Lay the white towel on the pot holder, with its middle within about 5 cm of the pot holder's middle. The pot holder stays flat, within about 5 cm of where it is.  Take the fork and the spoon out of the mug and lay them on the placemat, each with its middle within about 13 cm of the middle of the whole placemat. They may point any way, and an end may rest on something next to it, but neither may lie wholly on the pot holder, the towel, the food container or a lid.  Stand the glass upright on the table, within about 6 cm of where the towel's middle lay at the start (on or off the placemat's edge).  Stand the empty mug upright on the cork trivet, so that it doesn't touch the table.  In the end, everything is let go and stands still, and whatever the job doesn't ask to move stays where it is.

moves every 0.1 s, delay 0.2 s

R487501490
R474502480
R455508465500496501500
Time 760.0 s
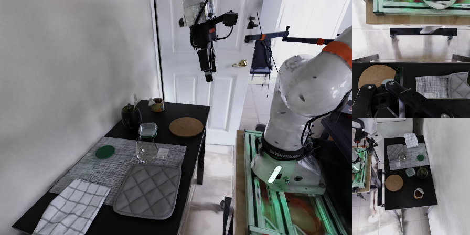C533 R529554389523597494470501405085e619474341

R439512455501492502500
R432521449502484504500
R429528447503477506500
R431536448503469508494
R434541448503463509494
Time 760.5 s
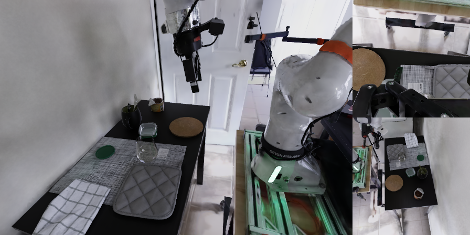C533 R513559376520598498482502402085e612470345

R437546450503457510486
R440550452504454510491
R441553456505451511482
R441555458506450511490
R440556459506449512481
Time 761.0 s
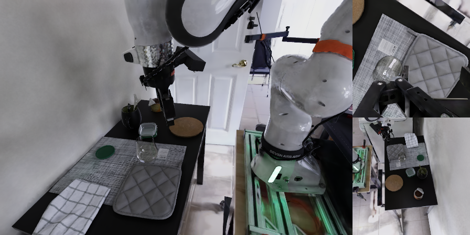C533 R488574356505599510530508405069e597465350

R440556459506449511490
R438556459505451511487
R437556458505454510495
R433555457504458509500
R428554457503462508500
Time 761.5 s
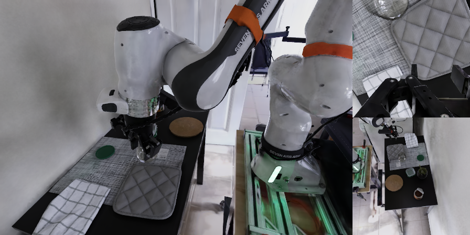C533 R467593341481597515578524442047e574464351

R425552459501472506500
R423551461500480504500
R430545466499489502500
R438538469499494502500
R456525478499497502500
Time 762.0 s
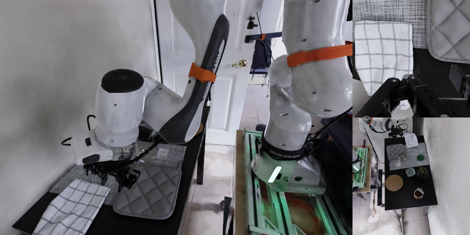C533 R446611327469595509592533479045e544472352

R471513488
R483504496
R490499500
R493497501
R495497501
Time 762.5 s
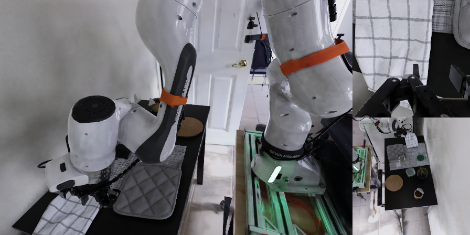C533 R434620320468595506593532482045e529482351

R496498500
R498499500
hold
hold
hold
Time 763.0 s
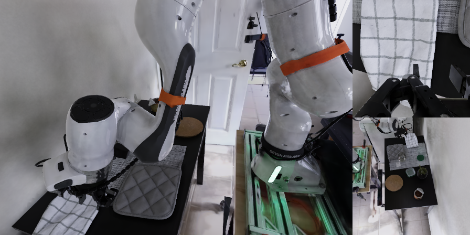C533 R432619320467594507592534482045e529482351

R493515499
R486530497500501500500
R483539497
R482543497
R485536497
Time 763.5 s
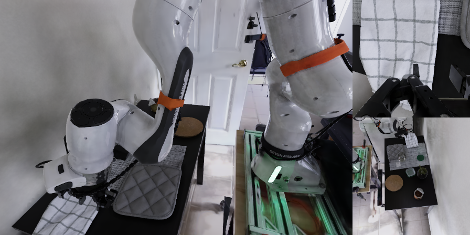C533 R431622321467594508592534482045e527484350

R487525498
R489516498
R491511498
R492509498
R494510498
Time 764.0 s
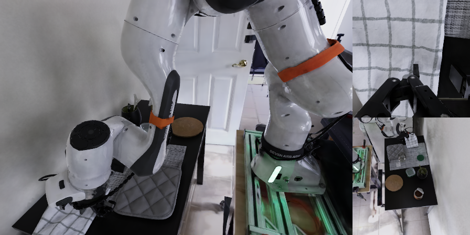C533 R427633321467594508592534482045e519492348

R495510498499500500495
R496510498499500500495
R499508497499500500482
R502509497499500500487
R505510497499500500475
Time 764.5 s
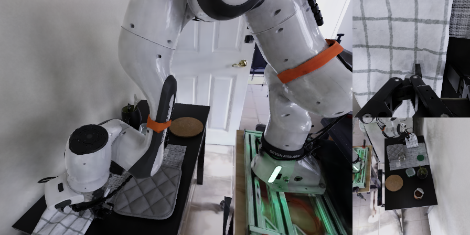C533 R425635321467594508592534482039e518494347

R508512496499500499484
R507510497499500499474
R506509498498500499481
R505508499498500499488
R505508499498500499489
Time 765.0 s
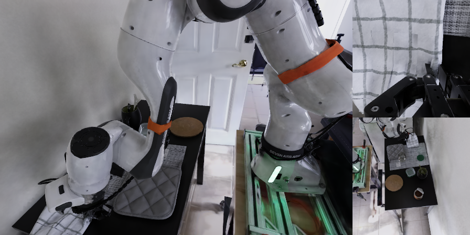C533 R426636320466594508592535482012e518494346

R505508499499500499489
R505508499
R505502500
R504495500
R503488500
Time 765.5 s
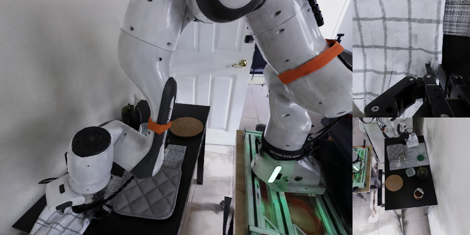C533 R425636320466594507592535481011e518494347

R502482500
R500468501
R498454502
R497437506
R498425508
R500419509502499498490
R503418510503499497490
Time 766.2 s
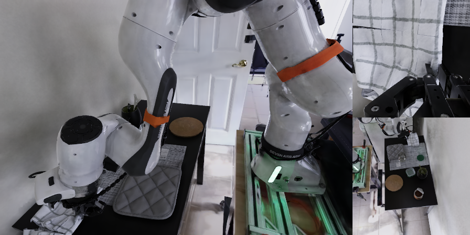C533 R422627318465594505591535480011e520491349

R506426510503499497490
R509435509503499497490
R512456507502499497490
R514474506502499497490
R515487506502498496490
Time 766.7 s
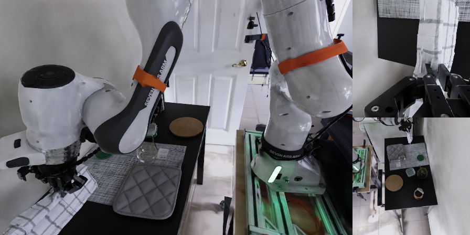C533 R417602320464593506591536479011e530481353

R514493505501498496490
R513494505501499497490
R512492504501499497490
R510491504
R507492503
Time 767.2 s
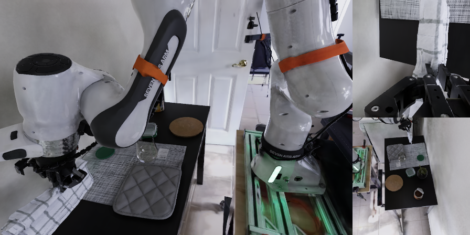C533 R418599320465594506592535480011e533479354

R504494502
R502498501
hold
R499502499
R498502499
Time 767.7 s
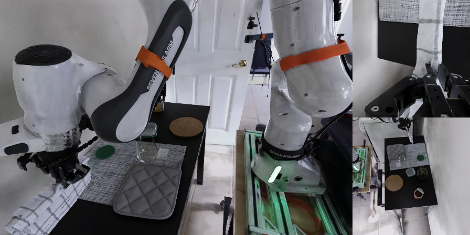C533 R421596321467594507592534481011e536477354

R497501499
R497501499
R497501499
R497501499
R497501499
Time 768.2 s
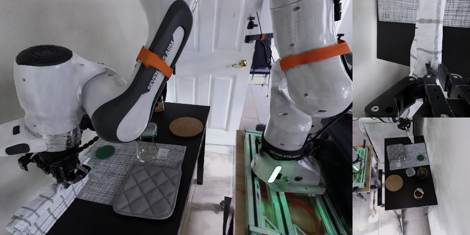C533 R421596321467594507592534481011e536477354

R497501499
R497501499
R497501499
R497501499
R497501499
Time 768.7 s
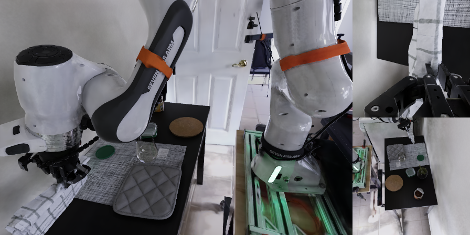C533 R421596321467594507592534481011e536477354

R498501499
R498501499
hold
hold
hold
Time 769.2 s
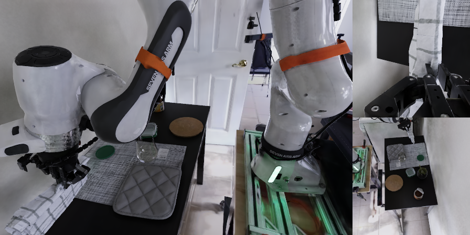C533 R421597321467594507592534481011e536477354

hold
hold
hold
hold
hold
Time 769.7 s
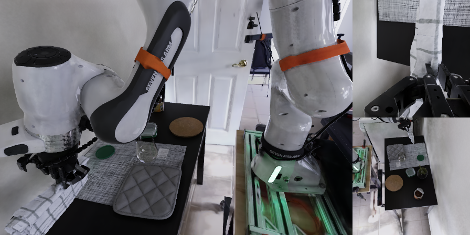C533 R421597321467594507592534481011e535477354

hold
R514500508500510500490
R528500516500520500490
R542500523500533500490
R552498529502541500490
R557495532504546500490
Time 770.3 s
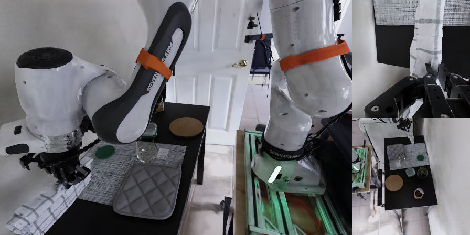C533 R422598322468594508590533470011e536477353

R558492533504548500490
R559493536504550500490
R561495539504550500490
R568500547503539500490
R576504553503528500490
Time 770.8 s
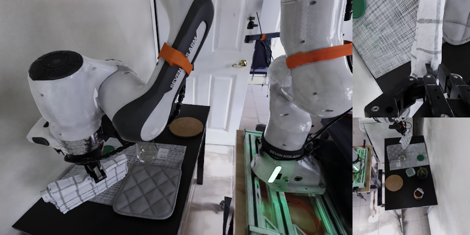C533 R439600331479595524559531426011e544472351

R580511557503517500490
R580515558502509501490
R565519544501504502490
R551523531
R538517503498501501490
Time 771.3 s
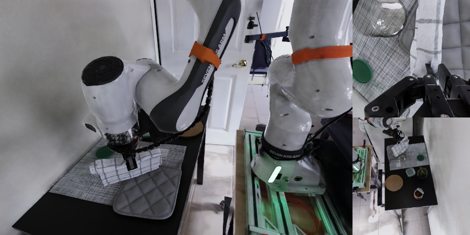C533 R461605348489595531536532412011e554468352

R529511482495501500490
R524508467492500498490
R525508459489500497490
R525513457487499495490
R525518458485499494490
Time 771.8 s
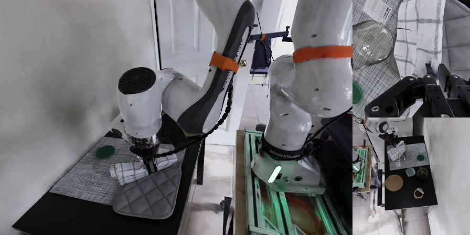C533 R473613346491596525534527410011e557467352

R523526463485499494490
R521534466486499494490
R518539474488499495490
R515542479490498495490
R511537486493498496490
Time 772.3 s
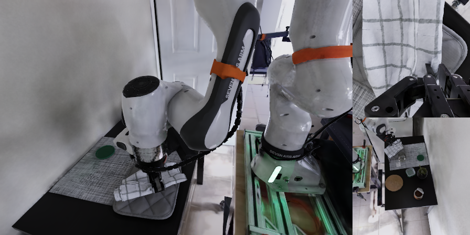C533 R479620331496600507535508407011e553468351

R509532491496499497490
R505520496
R501511499
R500505501500499500521
R500502501500499500521
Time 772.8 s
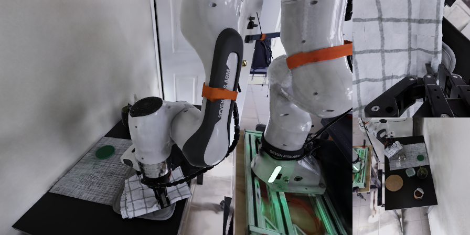C533 R483631325500600499535499407011e543473351

R500502501500499500521
R501503501501499500512
R501503501
R501502501
hold
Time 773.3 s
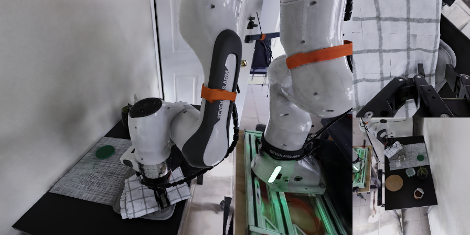C533 R482631325500600499536499407032e543473351

hold
hold
hold
hold
R503488497
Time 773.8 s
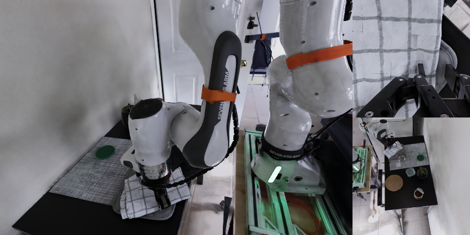C533 R482632326500600500537500407032e542473350

R504475493
R502461498
R502448505
R496439530
R491435551
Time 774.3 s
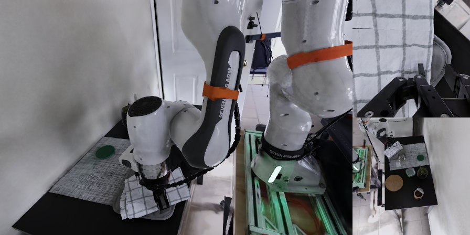C533 R482628323499600499535499406032e546472350

R487441570501498499528
R484449580500498499528
R482461583499498499540
R480471583499499498540
R479482579498498498535
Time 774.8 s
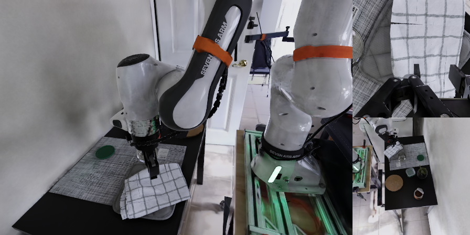C533 R474609344498600501535501406047e561466353

R477490577498498497526
R479500564498498497518
R481509552498497497510
R487510529498497497500
R492507512498497497500
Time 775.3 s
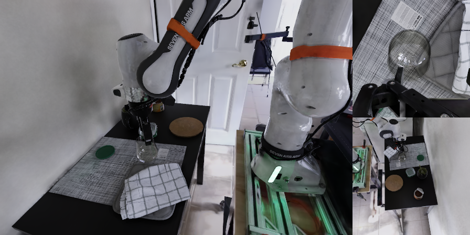C533 R466604375498600501534502406085e560466359

R496502501498497498500
R498498498499497499500
R500496498499497499500
R500495498499497499500
R501496497
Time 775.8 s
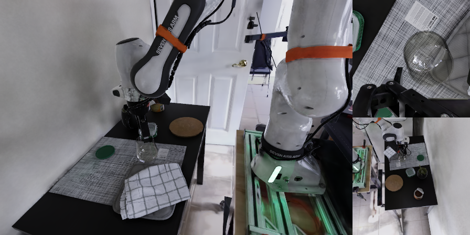C533 R464607381499600501534501406085e554468362

R501497498
R502497499
R502498499
R502498499
R501499499
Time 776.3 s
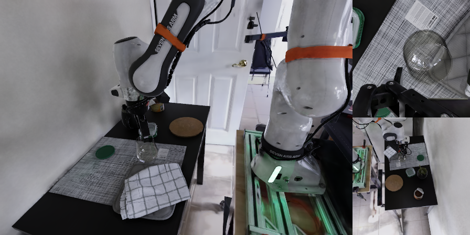C533 R463606380500600500537500407085e554468362

R501498498
R501498499
hold
hold
hold
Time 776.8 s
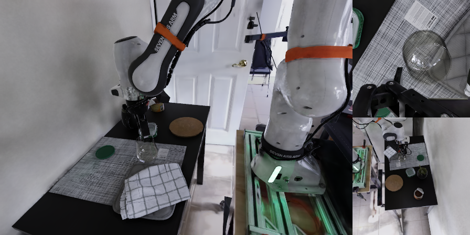C533 R464606380500600500536500407085e554468362

hold
R502501500
R502501500
R500510503
R498518506
R497526506
R495532505
R493535504
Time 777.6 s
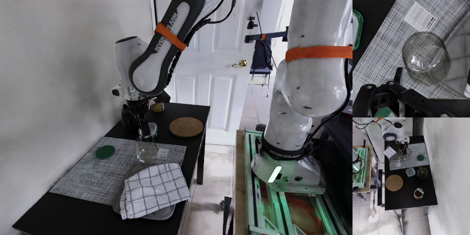C533 R464607381501600499536499407085e554468362

R493536504
R493527504
R493519505
R492511506502500502460
R492506506502500502460
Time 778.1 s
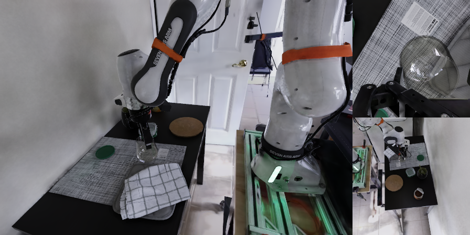C533 R465616380502600498536498407085e548471364

R492505505502500502460
R493505505502499502460
R495497504502499502460
R497489504502499502460
R497475504
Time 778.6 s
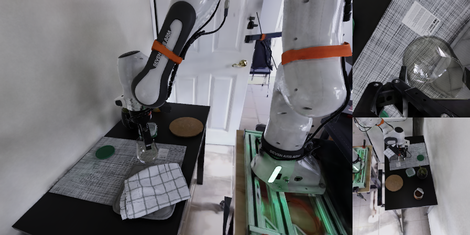C533 R465616381502600498536498407076e548471364

R498462504
R499452503
R501448502
R501460501
R501474500
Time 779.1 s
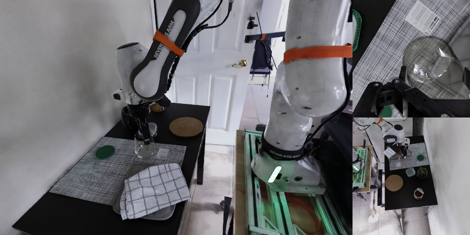C533 R464609381500600499536499407076e552469363

R501487499
R501495498
R500498498
R499498499
R499498499
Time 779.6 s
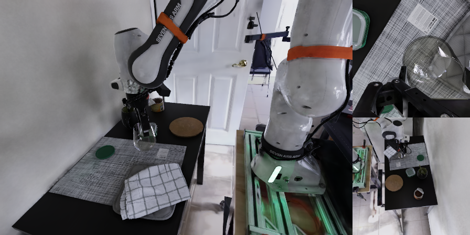C533 R464601382500600500537500407076e558467361

R498498499
R498498499
R498498499
R499499499
hold
hold
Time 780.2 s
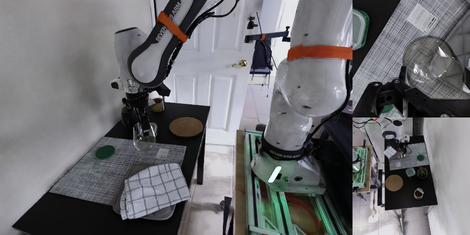C533 R464600382500600500537500407076e559467360

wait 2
R489496488
R478492475
R461489456
R448489442
R439494434
R434500433
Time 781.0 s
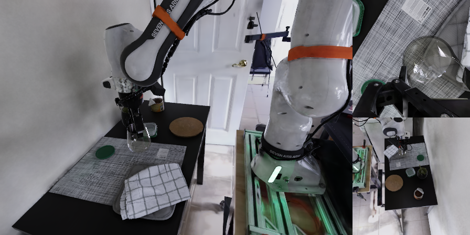C533 R458596374499600500538500408076e557467359

R432508435500503498490
R430514438501503498490
R429521440502502498490
R428527441502502498490
R430538443502502499490
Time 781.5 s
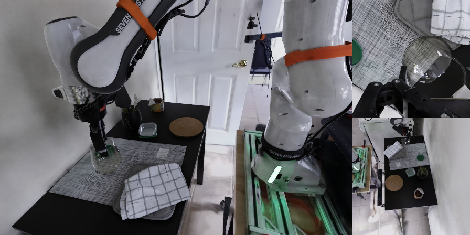C533 R438592346499600498538498408076e544472356

R432548446502503499490
R446555462503503499490
R459559476503502499490
R473552493503502499490
R481543503503502500490
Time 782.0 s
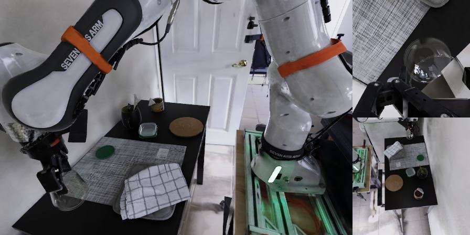C533 R418602323500600497538497408076e525486351

R485532507503502501490
R488525507503502502490
R490521505503502502490
R491521505503502503490
R491519505503502503490
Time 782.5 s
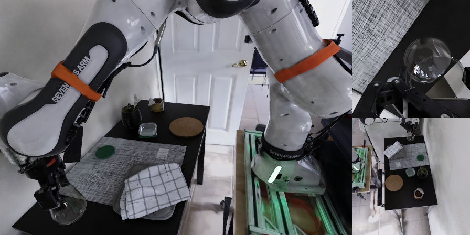C533 R414613322503600497538496407076e517495350

R491517505503502503490
R491515505503502503514
R491513505503502503510
R491513505503501503510
R492513505503501503505
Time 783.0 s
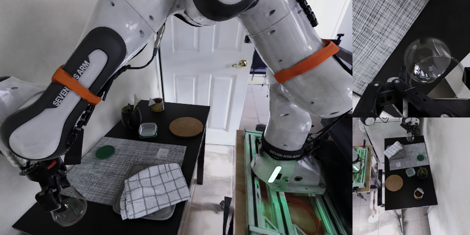C533 R414615322503600497537496407078e516496350

R494514504502501502500
R497512502
R498508501
R499502501
hold
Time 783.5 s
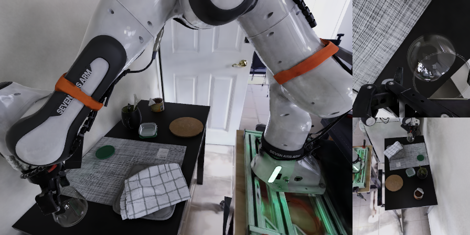C533 R412618323501600499536499407085e515497350

R500497500
R501497500
R502498500
R502498500
R502499500
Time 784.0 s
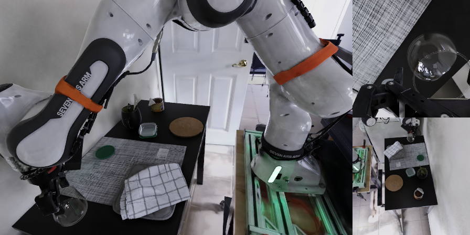C533 R412618323500600499536499407085e515497350

R502499500
R502499500
R502499500
R502485500
R502471501
R503454502
R506443504
R511434518499503498500
R516431531498505498500
R522439550495514498500
R528448564493521498500
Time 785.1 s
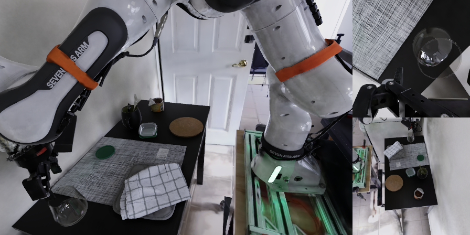C533 R410602325498600501535502406085e520491351

R534463575492529498495
R537473579491535499495
R539482578490540499485
R538486576489543500488
R535491575489545501479
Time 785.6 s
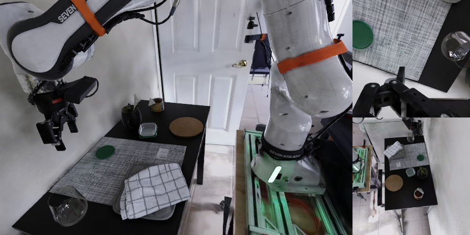C533 R416584352497600496504496400079e531480358

R532494575489547502488
R529499575490547503478
R528501575490547503485
R526504575490545503483
R525506574490544503489
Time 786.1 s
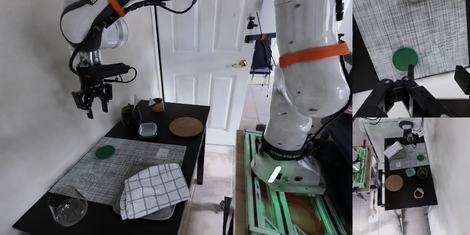C533 R426580385492599488449485415054e541475365

R523509575491540503500
R521512575492536503500
R519516573493528503500
R515521572495521503500
R509525560496512502500
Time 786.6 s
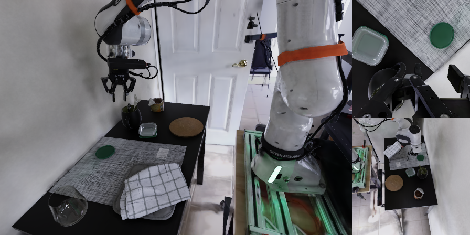C533 R436582416483597485414478453040e544474372

R502527550497506502500
R494520531498502502500
R489514516
R488507506499499503500
R489503501499499503500
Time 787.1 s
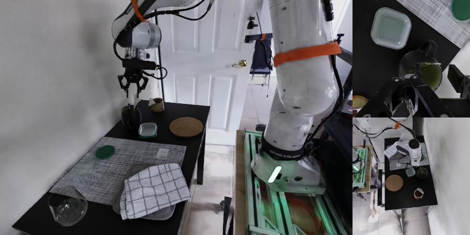C533 R443589436481597486408477468040e542477378

R490502500499499503500
R491502500498499503500
R492503500499499502500
R495504501
R497503501
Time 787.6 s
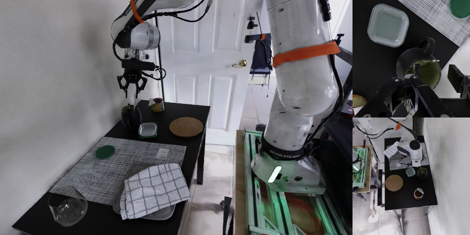C533 R441590437479597485409475468040e541478379

R499502501
hold
R501499501
R501498500
R501499499
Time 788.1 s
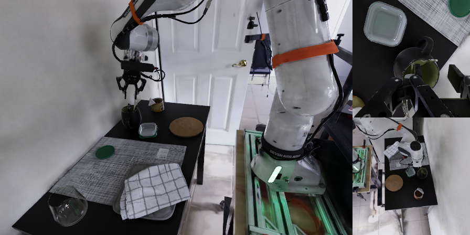C533 R440591437479597485409475467040e539479380

R501499499
R501499499
R502499499
R502499499
R502499499
R495510496
R489521493500502500500
R487530493
R488536494
R490533496
R492527497
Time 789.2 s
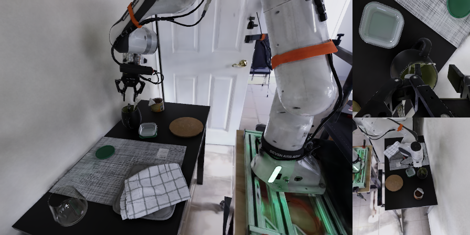C533 R438595436478596484409474467040e538481381

R494516498500501500494
R495507499500501500494
R495502500500501500488
R495500501501501500492
R496500501501501500468
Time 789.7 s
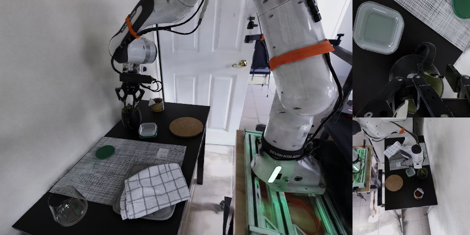C533 R436603435479596484409474468033e535484382

R497500500501501500474
R497501500501501500477
R498501500500501500485
R503487500500501500485
R507472499500501500486
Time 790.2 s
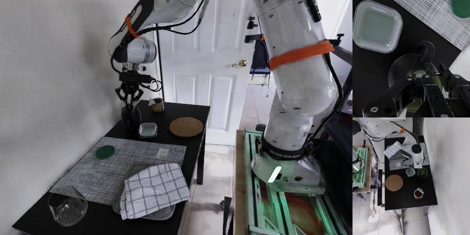C533 R436602435478596484409474468015e535483382

R513453498
R520437496
R525428493
R529425492
R529434492500500496490
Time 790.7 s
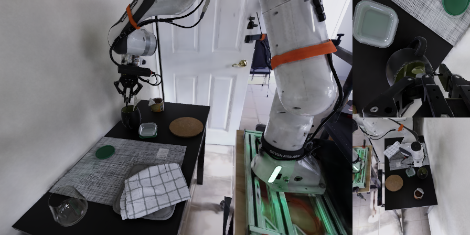C533 R436591436476596485409472469014e538480380

R527444492500500496490
R523465493500500496490
R519483495501500496490
R516496497501500495490
R515502497500500495490
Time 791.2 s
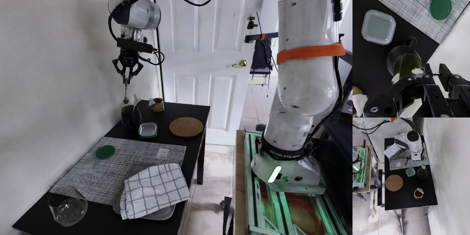C533 R440569435474595484410470469014e548473376

R514502497500500495490
R514502497500501496490
R511500498501501497490
R508499497
R506497497
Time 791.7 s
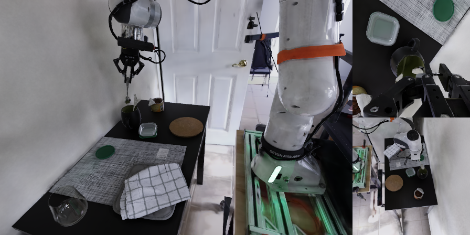C533 R442569434477596484409473469014e549473375

R503497498
R502497499
hold
hold
hold
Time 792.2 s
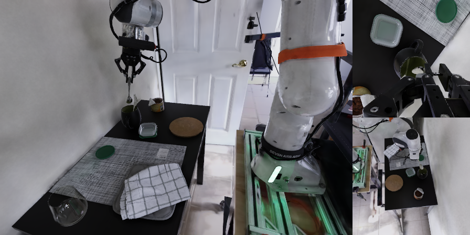C533 R444568434478596485408474469014e550472374

R499502501
R498501501
R498501501
R498501501
R498501501
R498501501
R498501501
R494496487501503499490
R489491472502507497490
R482489450504515495490
R478487432506521493490
R476494421508528492490
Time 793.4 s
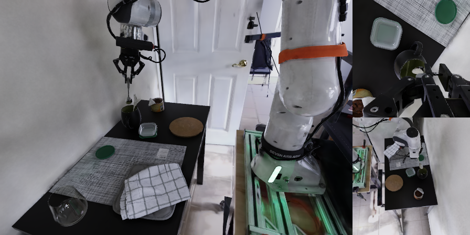C533 R442568430480597487407477473014e550471372

R477503418510533491490
R479521424511536491490
R480535431511538491490
R484555447510537491490
R485570460509535491490
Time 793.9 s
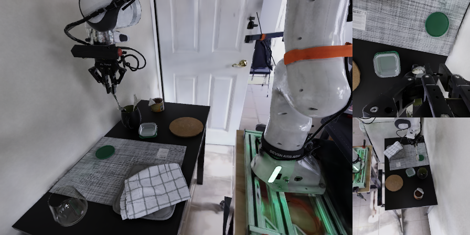C533 R433568400492600503401492507014e548471364

R489580479507529492490
R490583492506523493490
R489572504504515497490
R489559510502508499490
R487543505501504501490
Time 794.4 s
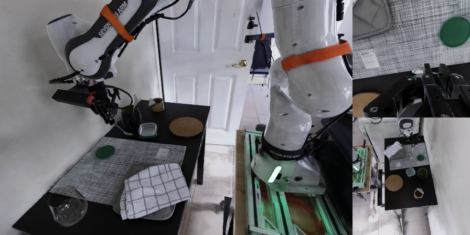C533 R433594385508599514410501543014e536477360

R485532498
R480528487
R477529478
R475534474
R475540473
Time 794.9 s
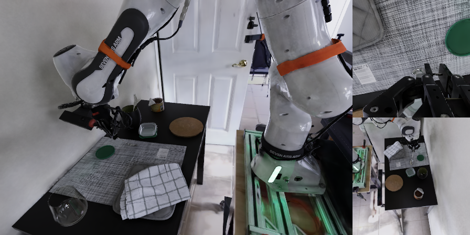C533 R431609384510598515412502548014e527484360

R476546476
R477549479
R479550484
R482550489
R485544494
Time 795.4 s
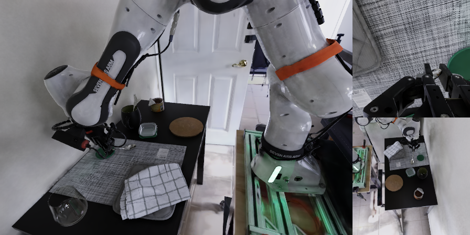C533 R426621375510598516412501548014e520491357

R487537497
R489525498
R490516499
R491509499499500502518
R491506499499500502518
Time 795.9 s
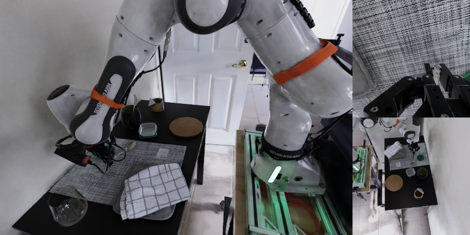C533 R424633373510598516412501548014e514499356

R492505499499500502518
R493505499499500501511
R496504499
R497502499
hold
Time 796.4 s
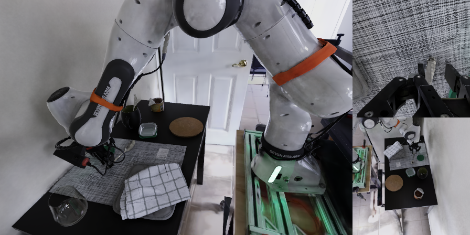C533 R423635373509598516412500548032e513500356

hold
hold
R502499499
R502499499
R502499499
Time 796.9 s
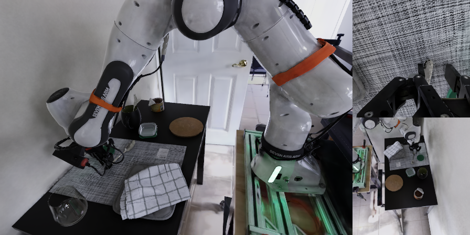C533 R422635373508598516412500548032e512500357

R502499499
R502499500
R502499500
R502484500
R502469500
R504446506499497500500
R507427512499493499500
R513420526498474496500
R519421537498456494500
R524435545498442493500
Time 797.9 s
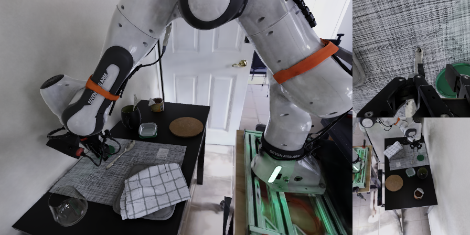C533 R419623375506599516410499544032e516495358

R527448549499436493500
R528461549499433493500
R526468547499431493500
R523474544500432494506
R517482531500449496506
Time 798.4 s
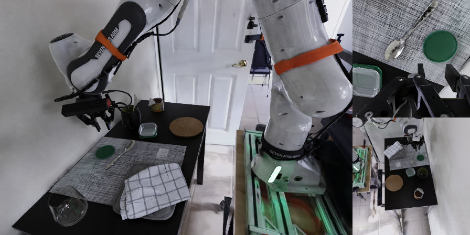C533 R423601392501599514403504475032e528484365

R515484531500448497500
R514486531500446497500
R512489525500456498500
R513488531500452498500
R512488533499449497500
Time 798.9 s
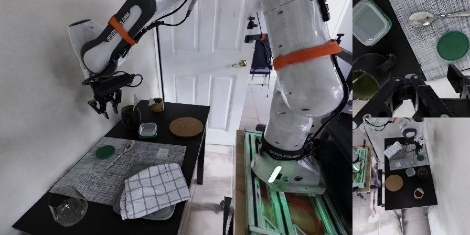C533 R427594406498599511442507419039e534480372

R510490526499457498500
R510489531498452498500
R509489535498449497506
R507490529498457498506
R508490536498453497505
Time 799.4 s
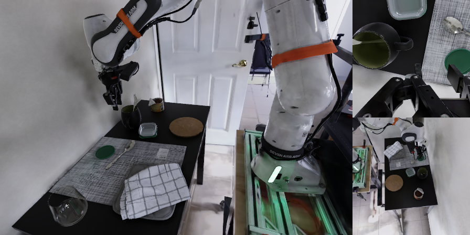C533 R431591418496600507497507400039e538479377

R509492541498448495500
R506494533498458495500
R506496542497453495500
R507500555497453495500
R509502570496450495500
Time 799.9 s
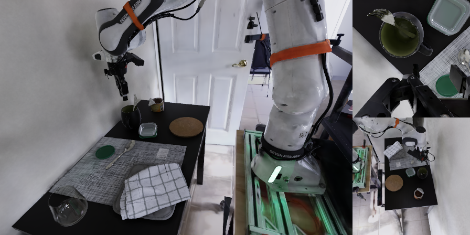C533 R435587432496600504553505415045e540480383

R509507571497465497500
R506512565498480498500
R501512539498490498500
R496509518499494498500
R494504505500496498500
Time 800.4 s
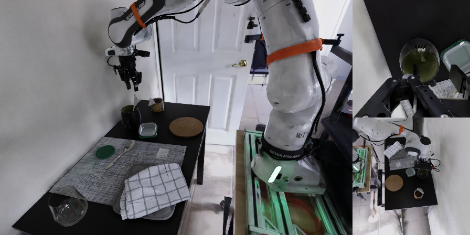C533 R440587455499600500584501446045e539486393

R495501500500497498500
R498499500500498498500
hold
R499501502
R500502503
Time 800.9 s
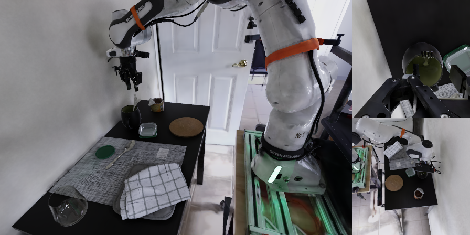C533 R439589458499600499586500449045e538489396

R500503503
R501502503
R501501502
R501499501
R501499501
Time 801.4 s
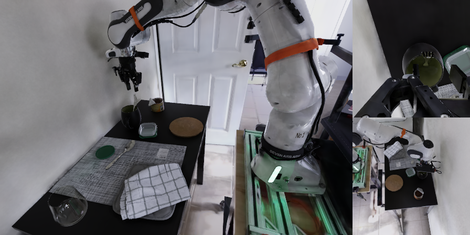C533 R439589458500600499586499450045e537490397

hold
hold
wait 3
R501513503501494500500
R501527506501488500500
R500536506500488500500
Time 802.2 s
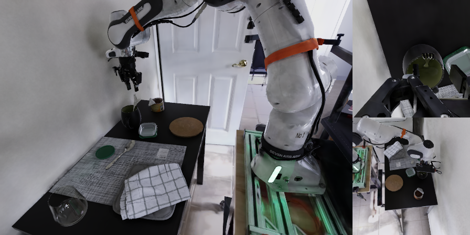C533 R439589459500600499587499450045e537491397

R498542505500491501500
R496537504500495502500
R495530504501498503500
R495518503501499503494
R496508503501500503494
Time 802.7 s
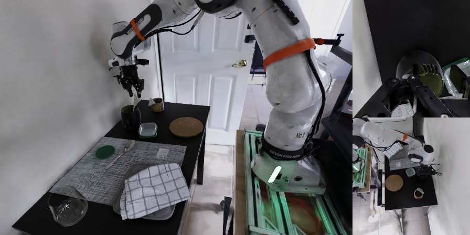C533 R440601459503600499591497460045e535494399

R496502502501500503488
R496500502501500503492
R496499502501500503463
R496499502501500503469
R497499501501500503472
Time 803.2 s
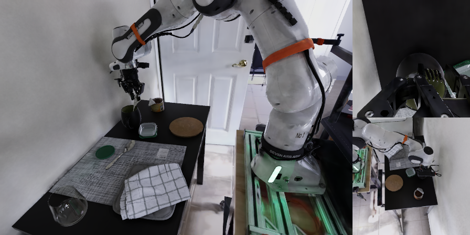C533 R440604460503600499592497460030e534496400

R499500500501500502479
R504486505500500501479
R508472510500500500479
R511453516
R513438519
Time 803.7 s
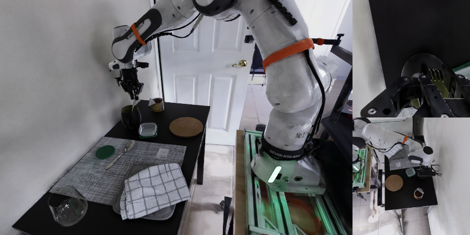C533 R439603461500600500592500460021e534495400

R513429517
R511427513497500499490
R508434507496500499490
R506443504496500499490
R503464499495500500490
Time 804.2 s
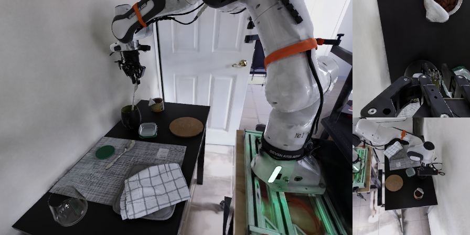C533 R443581470500600504592501460021e538491399

R501481496495500500490
R500493494495500500490
R500498493495500499490
R500498492495500499490
R499498493495501499490
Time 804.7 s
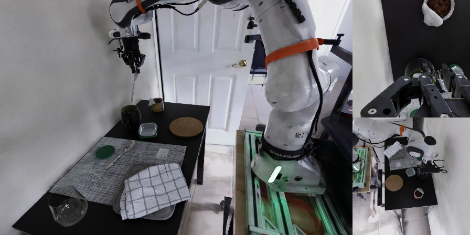C533 R444570472500600504592502461021e540489398

R498498495496501500490
R497499498
R498500499
R499501500
hold
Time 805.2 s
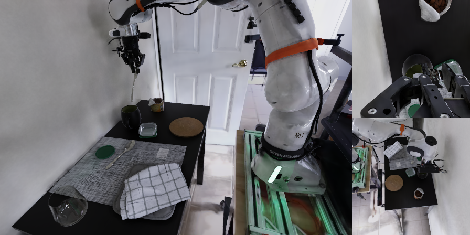C533 R444569470501600500592499460021e539490398

hold
hold
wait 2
R500497484
R501495468
R502494443499501501490
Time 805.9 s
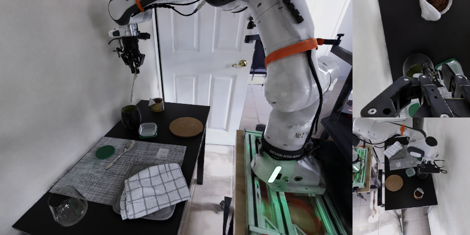C533 R443570470500600499592499460021e539490398

R505492424499502501490
R507493412499504501490
R510496407500505501490
R513501407500506502490
R514506409500506502490
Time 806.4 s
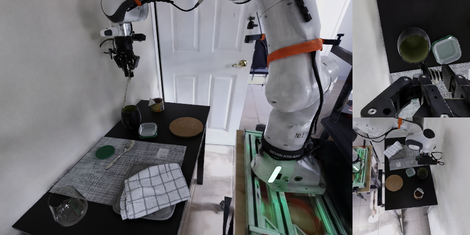C533 R439568449499600493592498461021e542483391

R516512412499507503490
R516516414499507503490
R516524417500507503490
R515529420500507503490
R516540426500507503490
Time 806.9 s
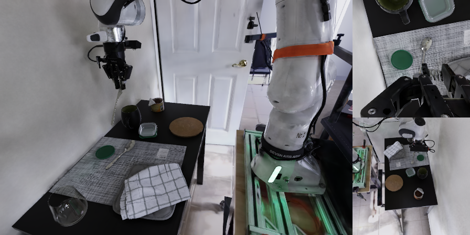C533 R438570414497599486591497459021e548474378

R516549432500506503490
R518562450501506503490
R519571465502506503490
R518568485502505503490
R515563499502504502490
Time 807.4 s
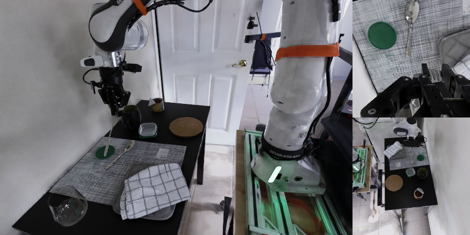C533 R440587386495598483590497456021e549472371

R512550509502503502490
R509539515503503502490
R511534524503501502490
R515533530504500502490
R517535533504500502490
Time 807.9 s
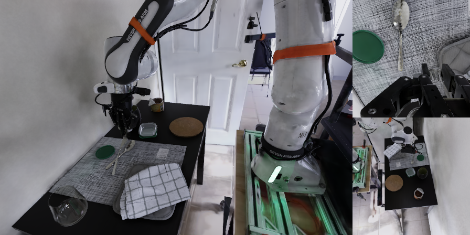C533 R445607384493598481588497452021e544475375

R519539534504499502490
R518544530504499501490
R517547527504499501490
R514548521504499501490
R512548517504499501490
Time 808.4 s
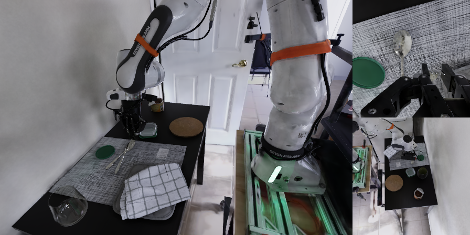C533 R449619393493598481587497451021e541479381

R509541512504498501490
R506534509504498501490
R503522506504498501490
R501512506504498501490
R501505505504498501514
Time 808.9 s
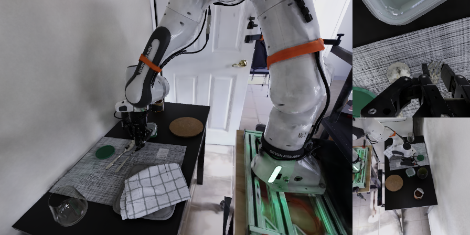C533 R453633397493598482587497451021e536485387

R501502505504498502511
R501502505504499501511
R501502505504499501505
R501502505504499501500
R501502505504499501500
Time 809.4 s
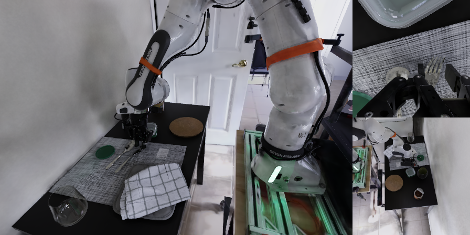C533 R452634397493598482587497451032e535487388

R502502504503499501500
R502502501
R503501500
R503501499
R503500499
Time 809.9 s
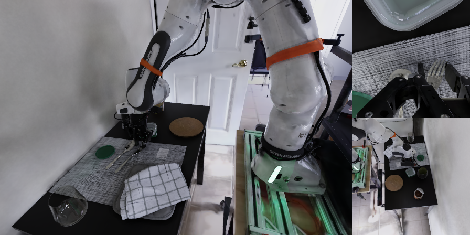C533 R452635399492598484588500453032e534487388

R502499499
hold
hold
hold
hold
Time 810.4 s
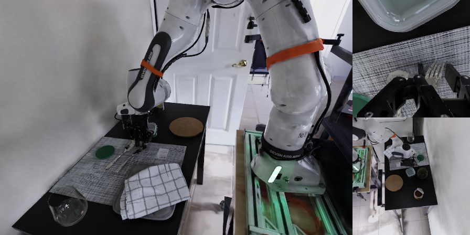C533 R453635398492598485588500452032e534487388

hold
hold
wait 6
R501486500
R500472500
R498452507500504500500
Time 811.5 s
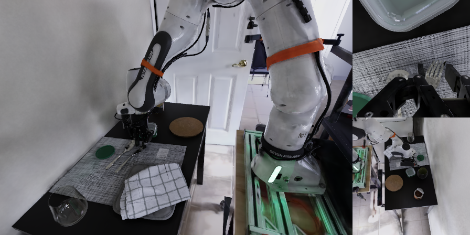C533 R453635399492599485588500452032e535486387

R498436513501508499500
R494431531503522498500
R489432545506535497500
R483445560508548496500
R478458570510556495500
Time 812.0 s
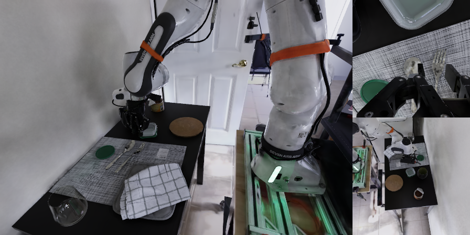C533 R450618405489599491581503441032e541479382

R473473576511559495500
R469485580511560495500
R466498582510553495500
R463509584509547495500
R466519575505530496500
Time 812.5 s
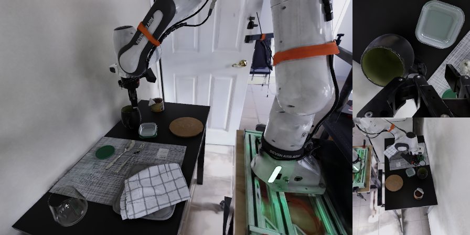C533 R445600431493599512524513404032e542477378

R469526565503517496500
R477524543501507497500
R484520525500503497500
R489514511499501497500
R493509505499501497500
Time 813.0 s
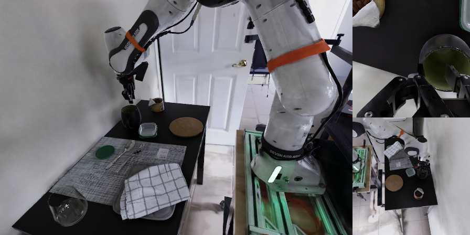C533 R437602454499598520492520402032e530488384

R495507503499501497500
R496507502498500497500
R496507502
R496506501
R496504500
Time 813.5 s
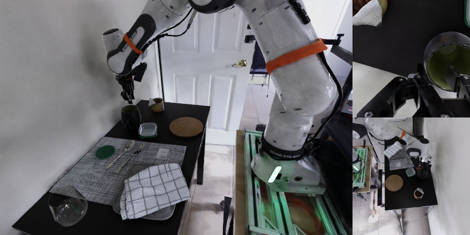C533 R435604455502598520491520402032e528491386

R498502499
hold
R501498499
R501498499
R502498499
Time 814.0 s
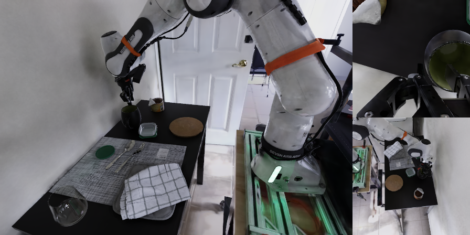C533 R434605456503598519491519402032e526493387

R502499499
R502499499
R502499499
R502499499
R502498499
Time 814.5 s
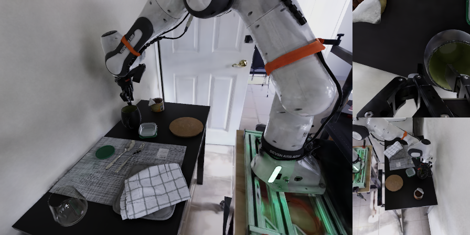C533 R434605456502598519492519402032e526493387

R502498498
R501498498
R500510501
R500521504
R500528506
R498533507
R496531508
R493527509502500502500
R491519508502500503494
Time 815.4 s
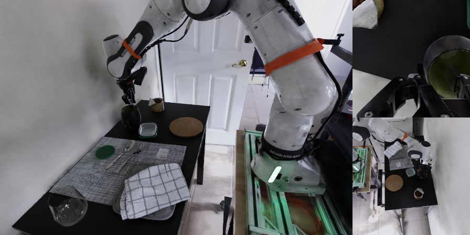C533 R436610456504598517491517402032e525495388

R491511508502500503494
R491506507502500503483
R491504507502500503488
R491504507502500503476
R491504506502500502485
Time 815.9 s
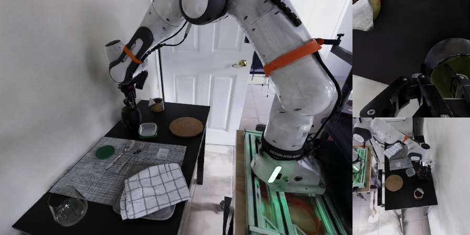C533 R436615457504598517491517402019e524497389

R491504505502500502486
R492505505502500502492
R493497505502500502494
R493490505502500502494
R494478504502500501494
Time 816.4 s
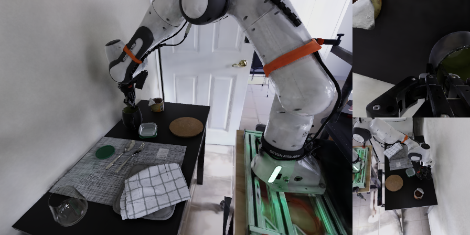C533 R436614457503598517491517402006e524497389

R496466504
R497458503
R501452501
R505460498
R506471496
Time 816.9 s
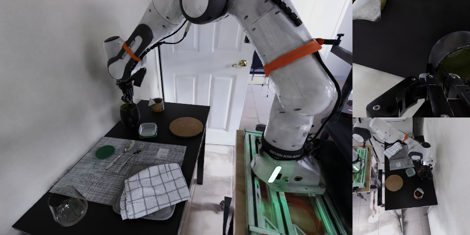C533 R433609459500598519491519402006e525496389

R507481495
R507488495
R507489495
R506489495
R505489496
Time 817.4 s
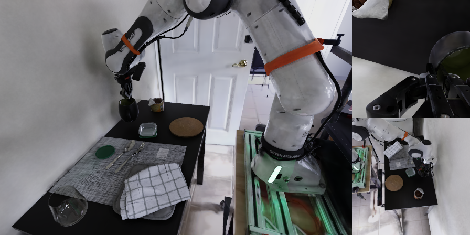C533 R433603459500598519490519402006e526494388

R504490497
R503493499
R503498500
R502501500
R502503500
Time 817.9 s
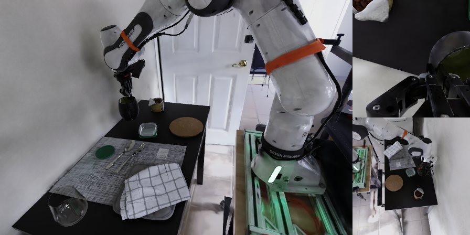C533 R433600458502598519491519402006e527493387

R502503500
R501502501
hold
hold
R498500501
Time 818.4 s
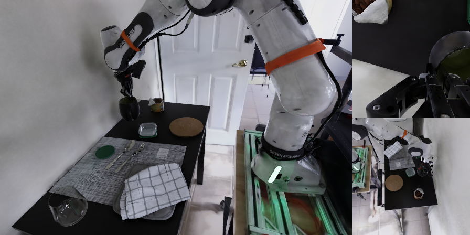C533 R434601458503598519491519402006e527492387

R498500501
R498500500
R498500501
R510490499
R523480498
R545469495
R563461492
R578461488
R588464485
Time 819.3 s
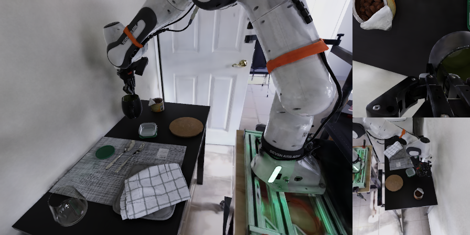C533 R440596458503598519491519402006e532487385

R593473483
R595481482
R595491482
R594498483
R590510485
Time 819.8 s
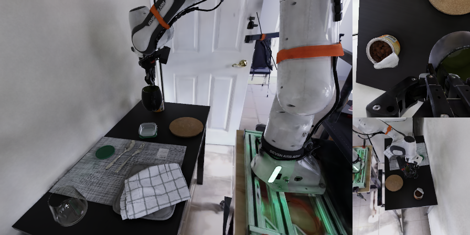C533 R470586455503598518490518402006e552472376

R586520486
R571534489502498501494
R557544492502498501494
R535543496502498501494
R518539501502498501494
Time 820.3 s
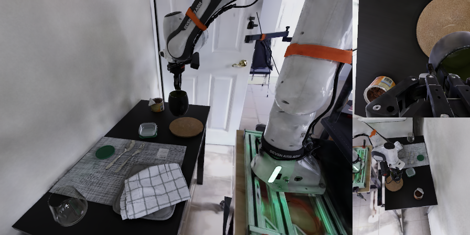C533 R502594450503599517489517402006e569465369

R505529506503498500494
R498523511503499500494
R496517513
R496513514
R496511513
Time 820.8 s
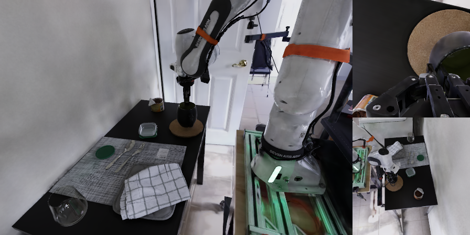C533 R510607446501599517491517402006e568466371

R497510513
R497507513
R497504513
R497501513502501500530
R497499513502501500530
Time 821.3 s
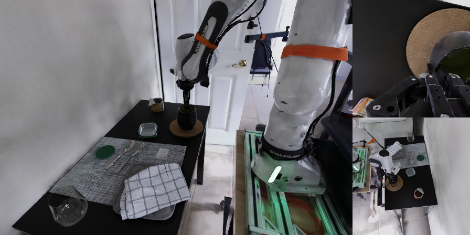C533 R509611446501599517491517402006e565467373

R496499512502501499528
R497501508501500499519
R498504502500500499511
R499505499
R500504498
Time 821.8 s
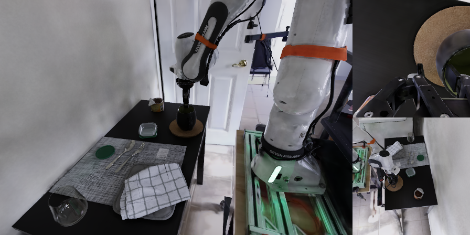C533 R509610449501598520491520402034e564467374

R500502499
hold
hold
hold
hold
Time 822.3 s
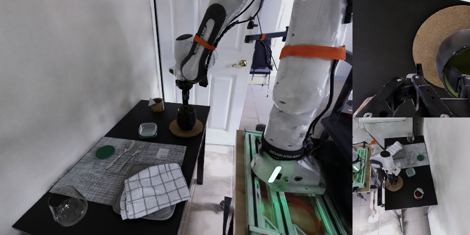C533 R508611449502598519491519402036e564468375

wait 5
R500487497
R500475494
R501461491
R502450488
R506439483
R509432478
R511437476
R511444475
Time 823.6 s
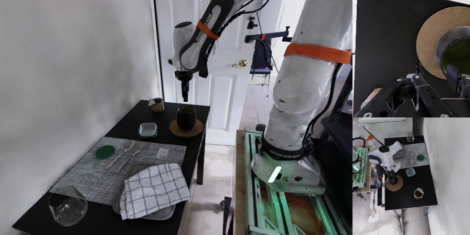C533 R508597449502598521490521403036e572465368

R509465478497498501500
R506484481497498501500
R503497484497498500500
R501504486496498500500
R500505488496499500500
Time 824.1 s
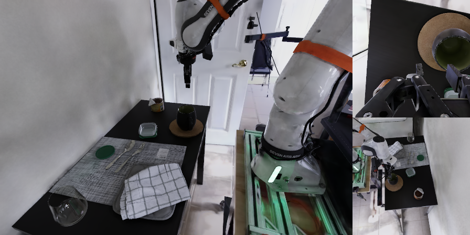C533 R511580446502598522490522403036e585463356

R500504489497499500500
R500502491
R500501494
R501499497
R501498499
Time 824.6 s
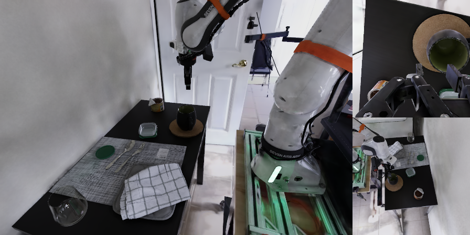C533 R511581443502598520490520402036e585463356

R501498500
hold
hold
hold
hold
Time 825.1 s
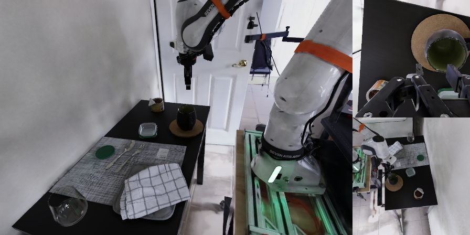C533 R511581442502598519491519402036e586463356

hold
hold
hold
hold
hold
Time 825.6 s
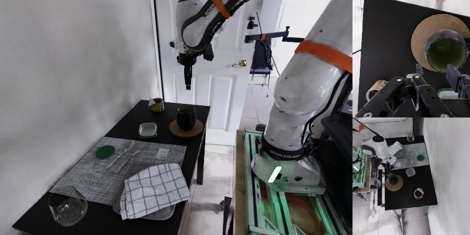C533 R511581442502598519491519402036e586463356

hold
hold
hold
hold
hold
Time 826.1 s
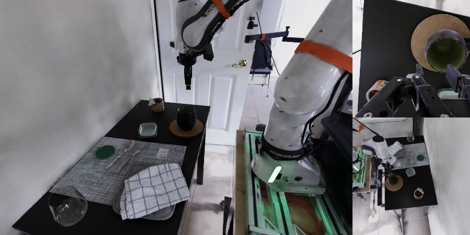C533 R511581442502598519491519402036e586463356

hold
hold
hold
hold
hold
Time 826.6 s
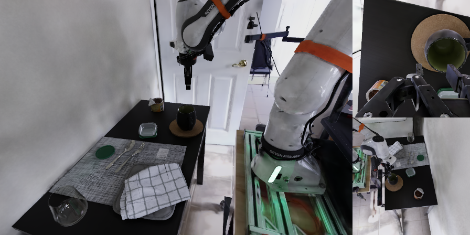C533 R511581442502598519491519402036e586463356

done
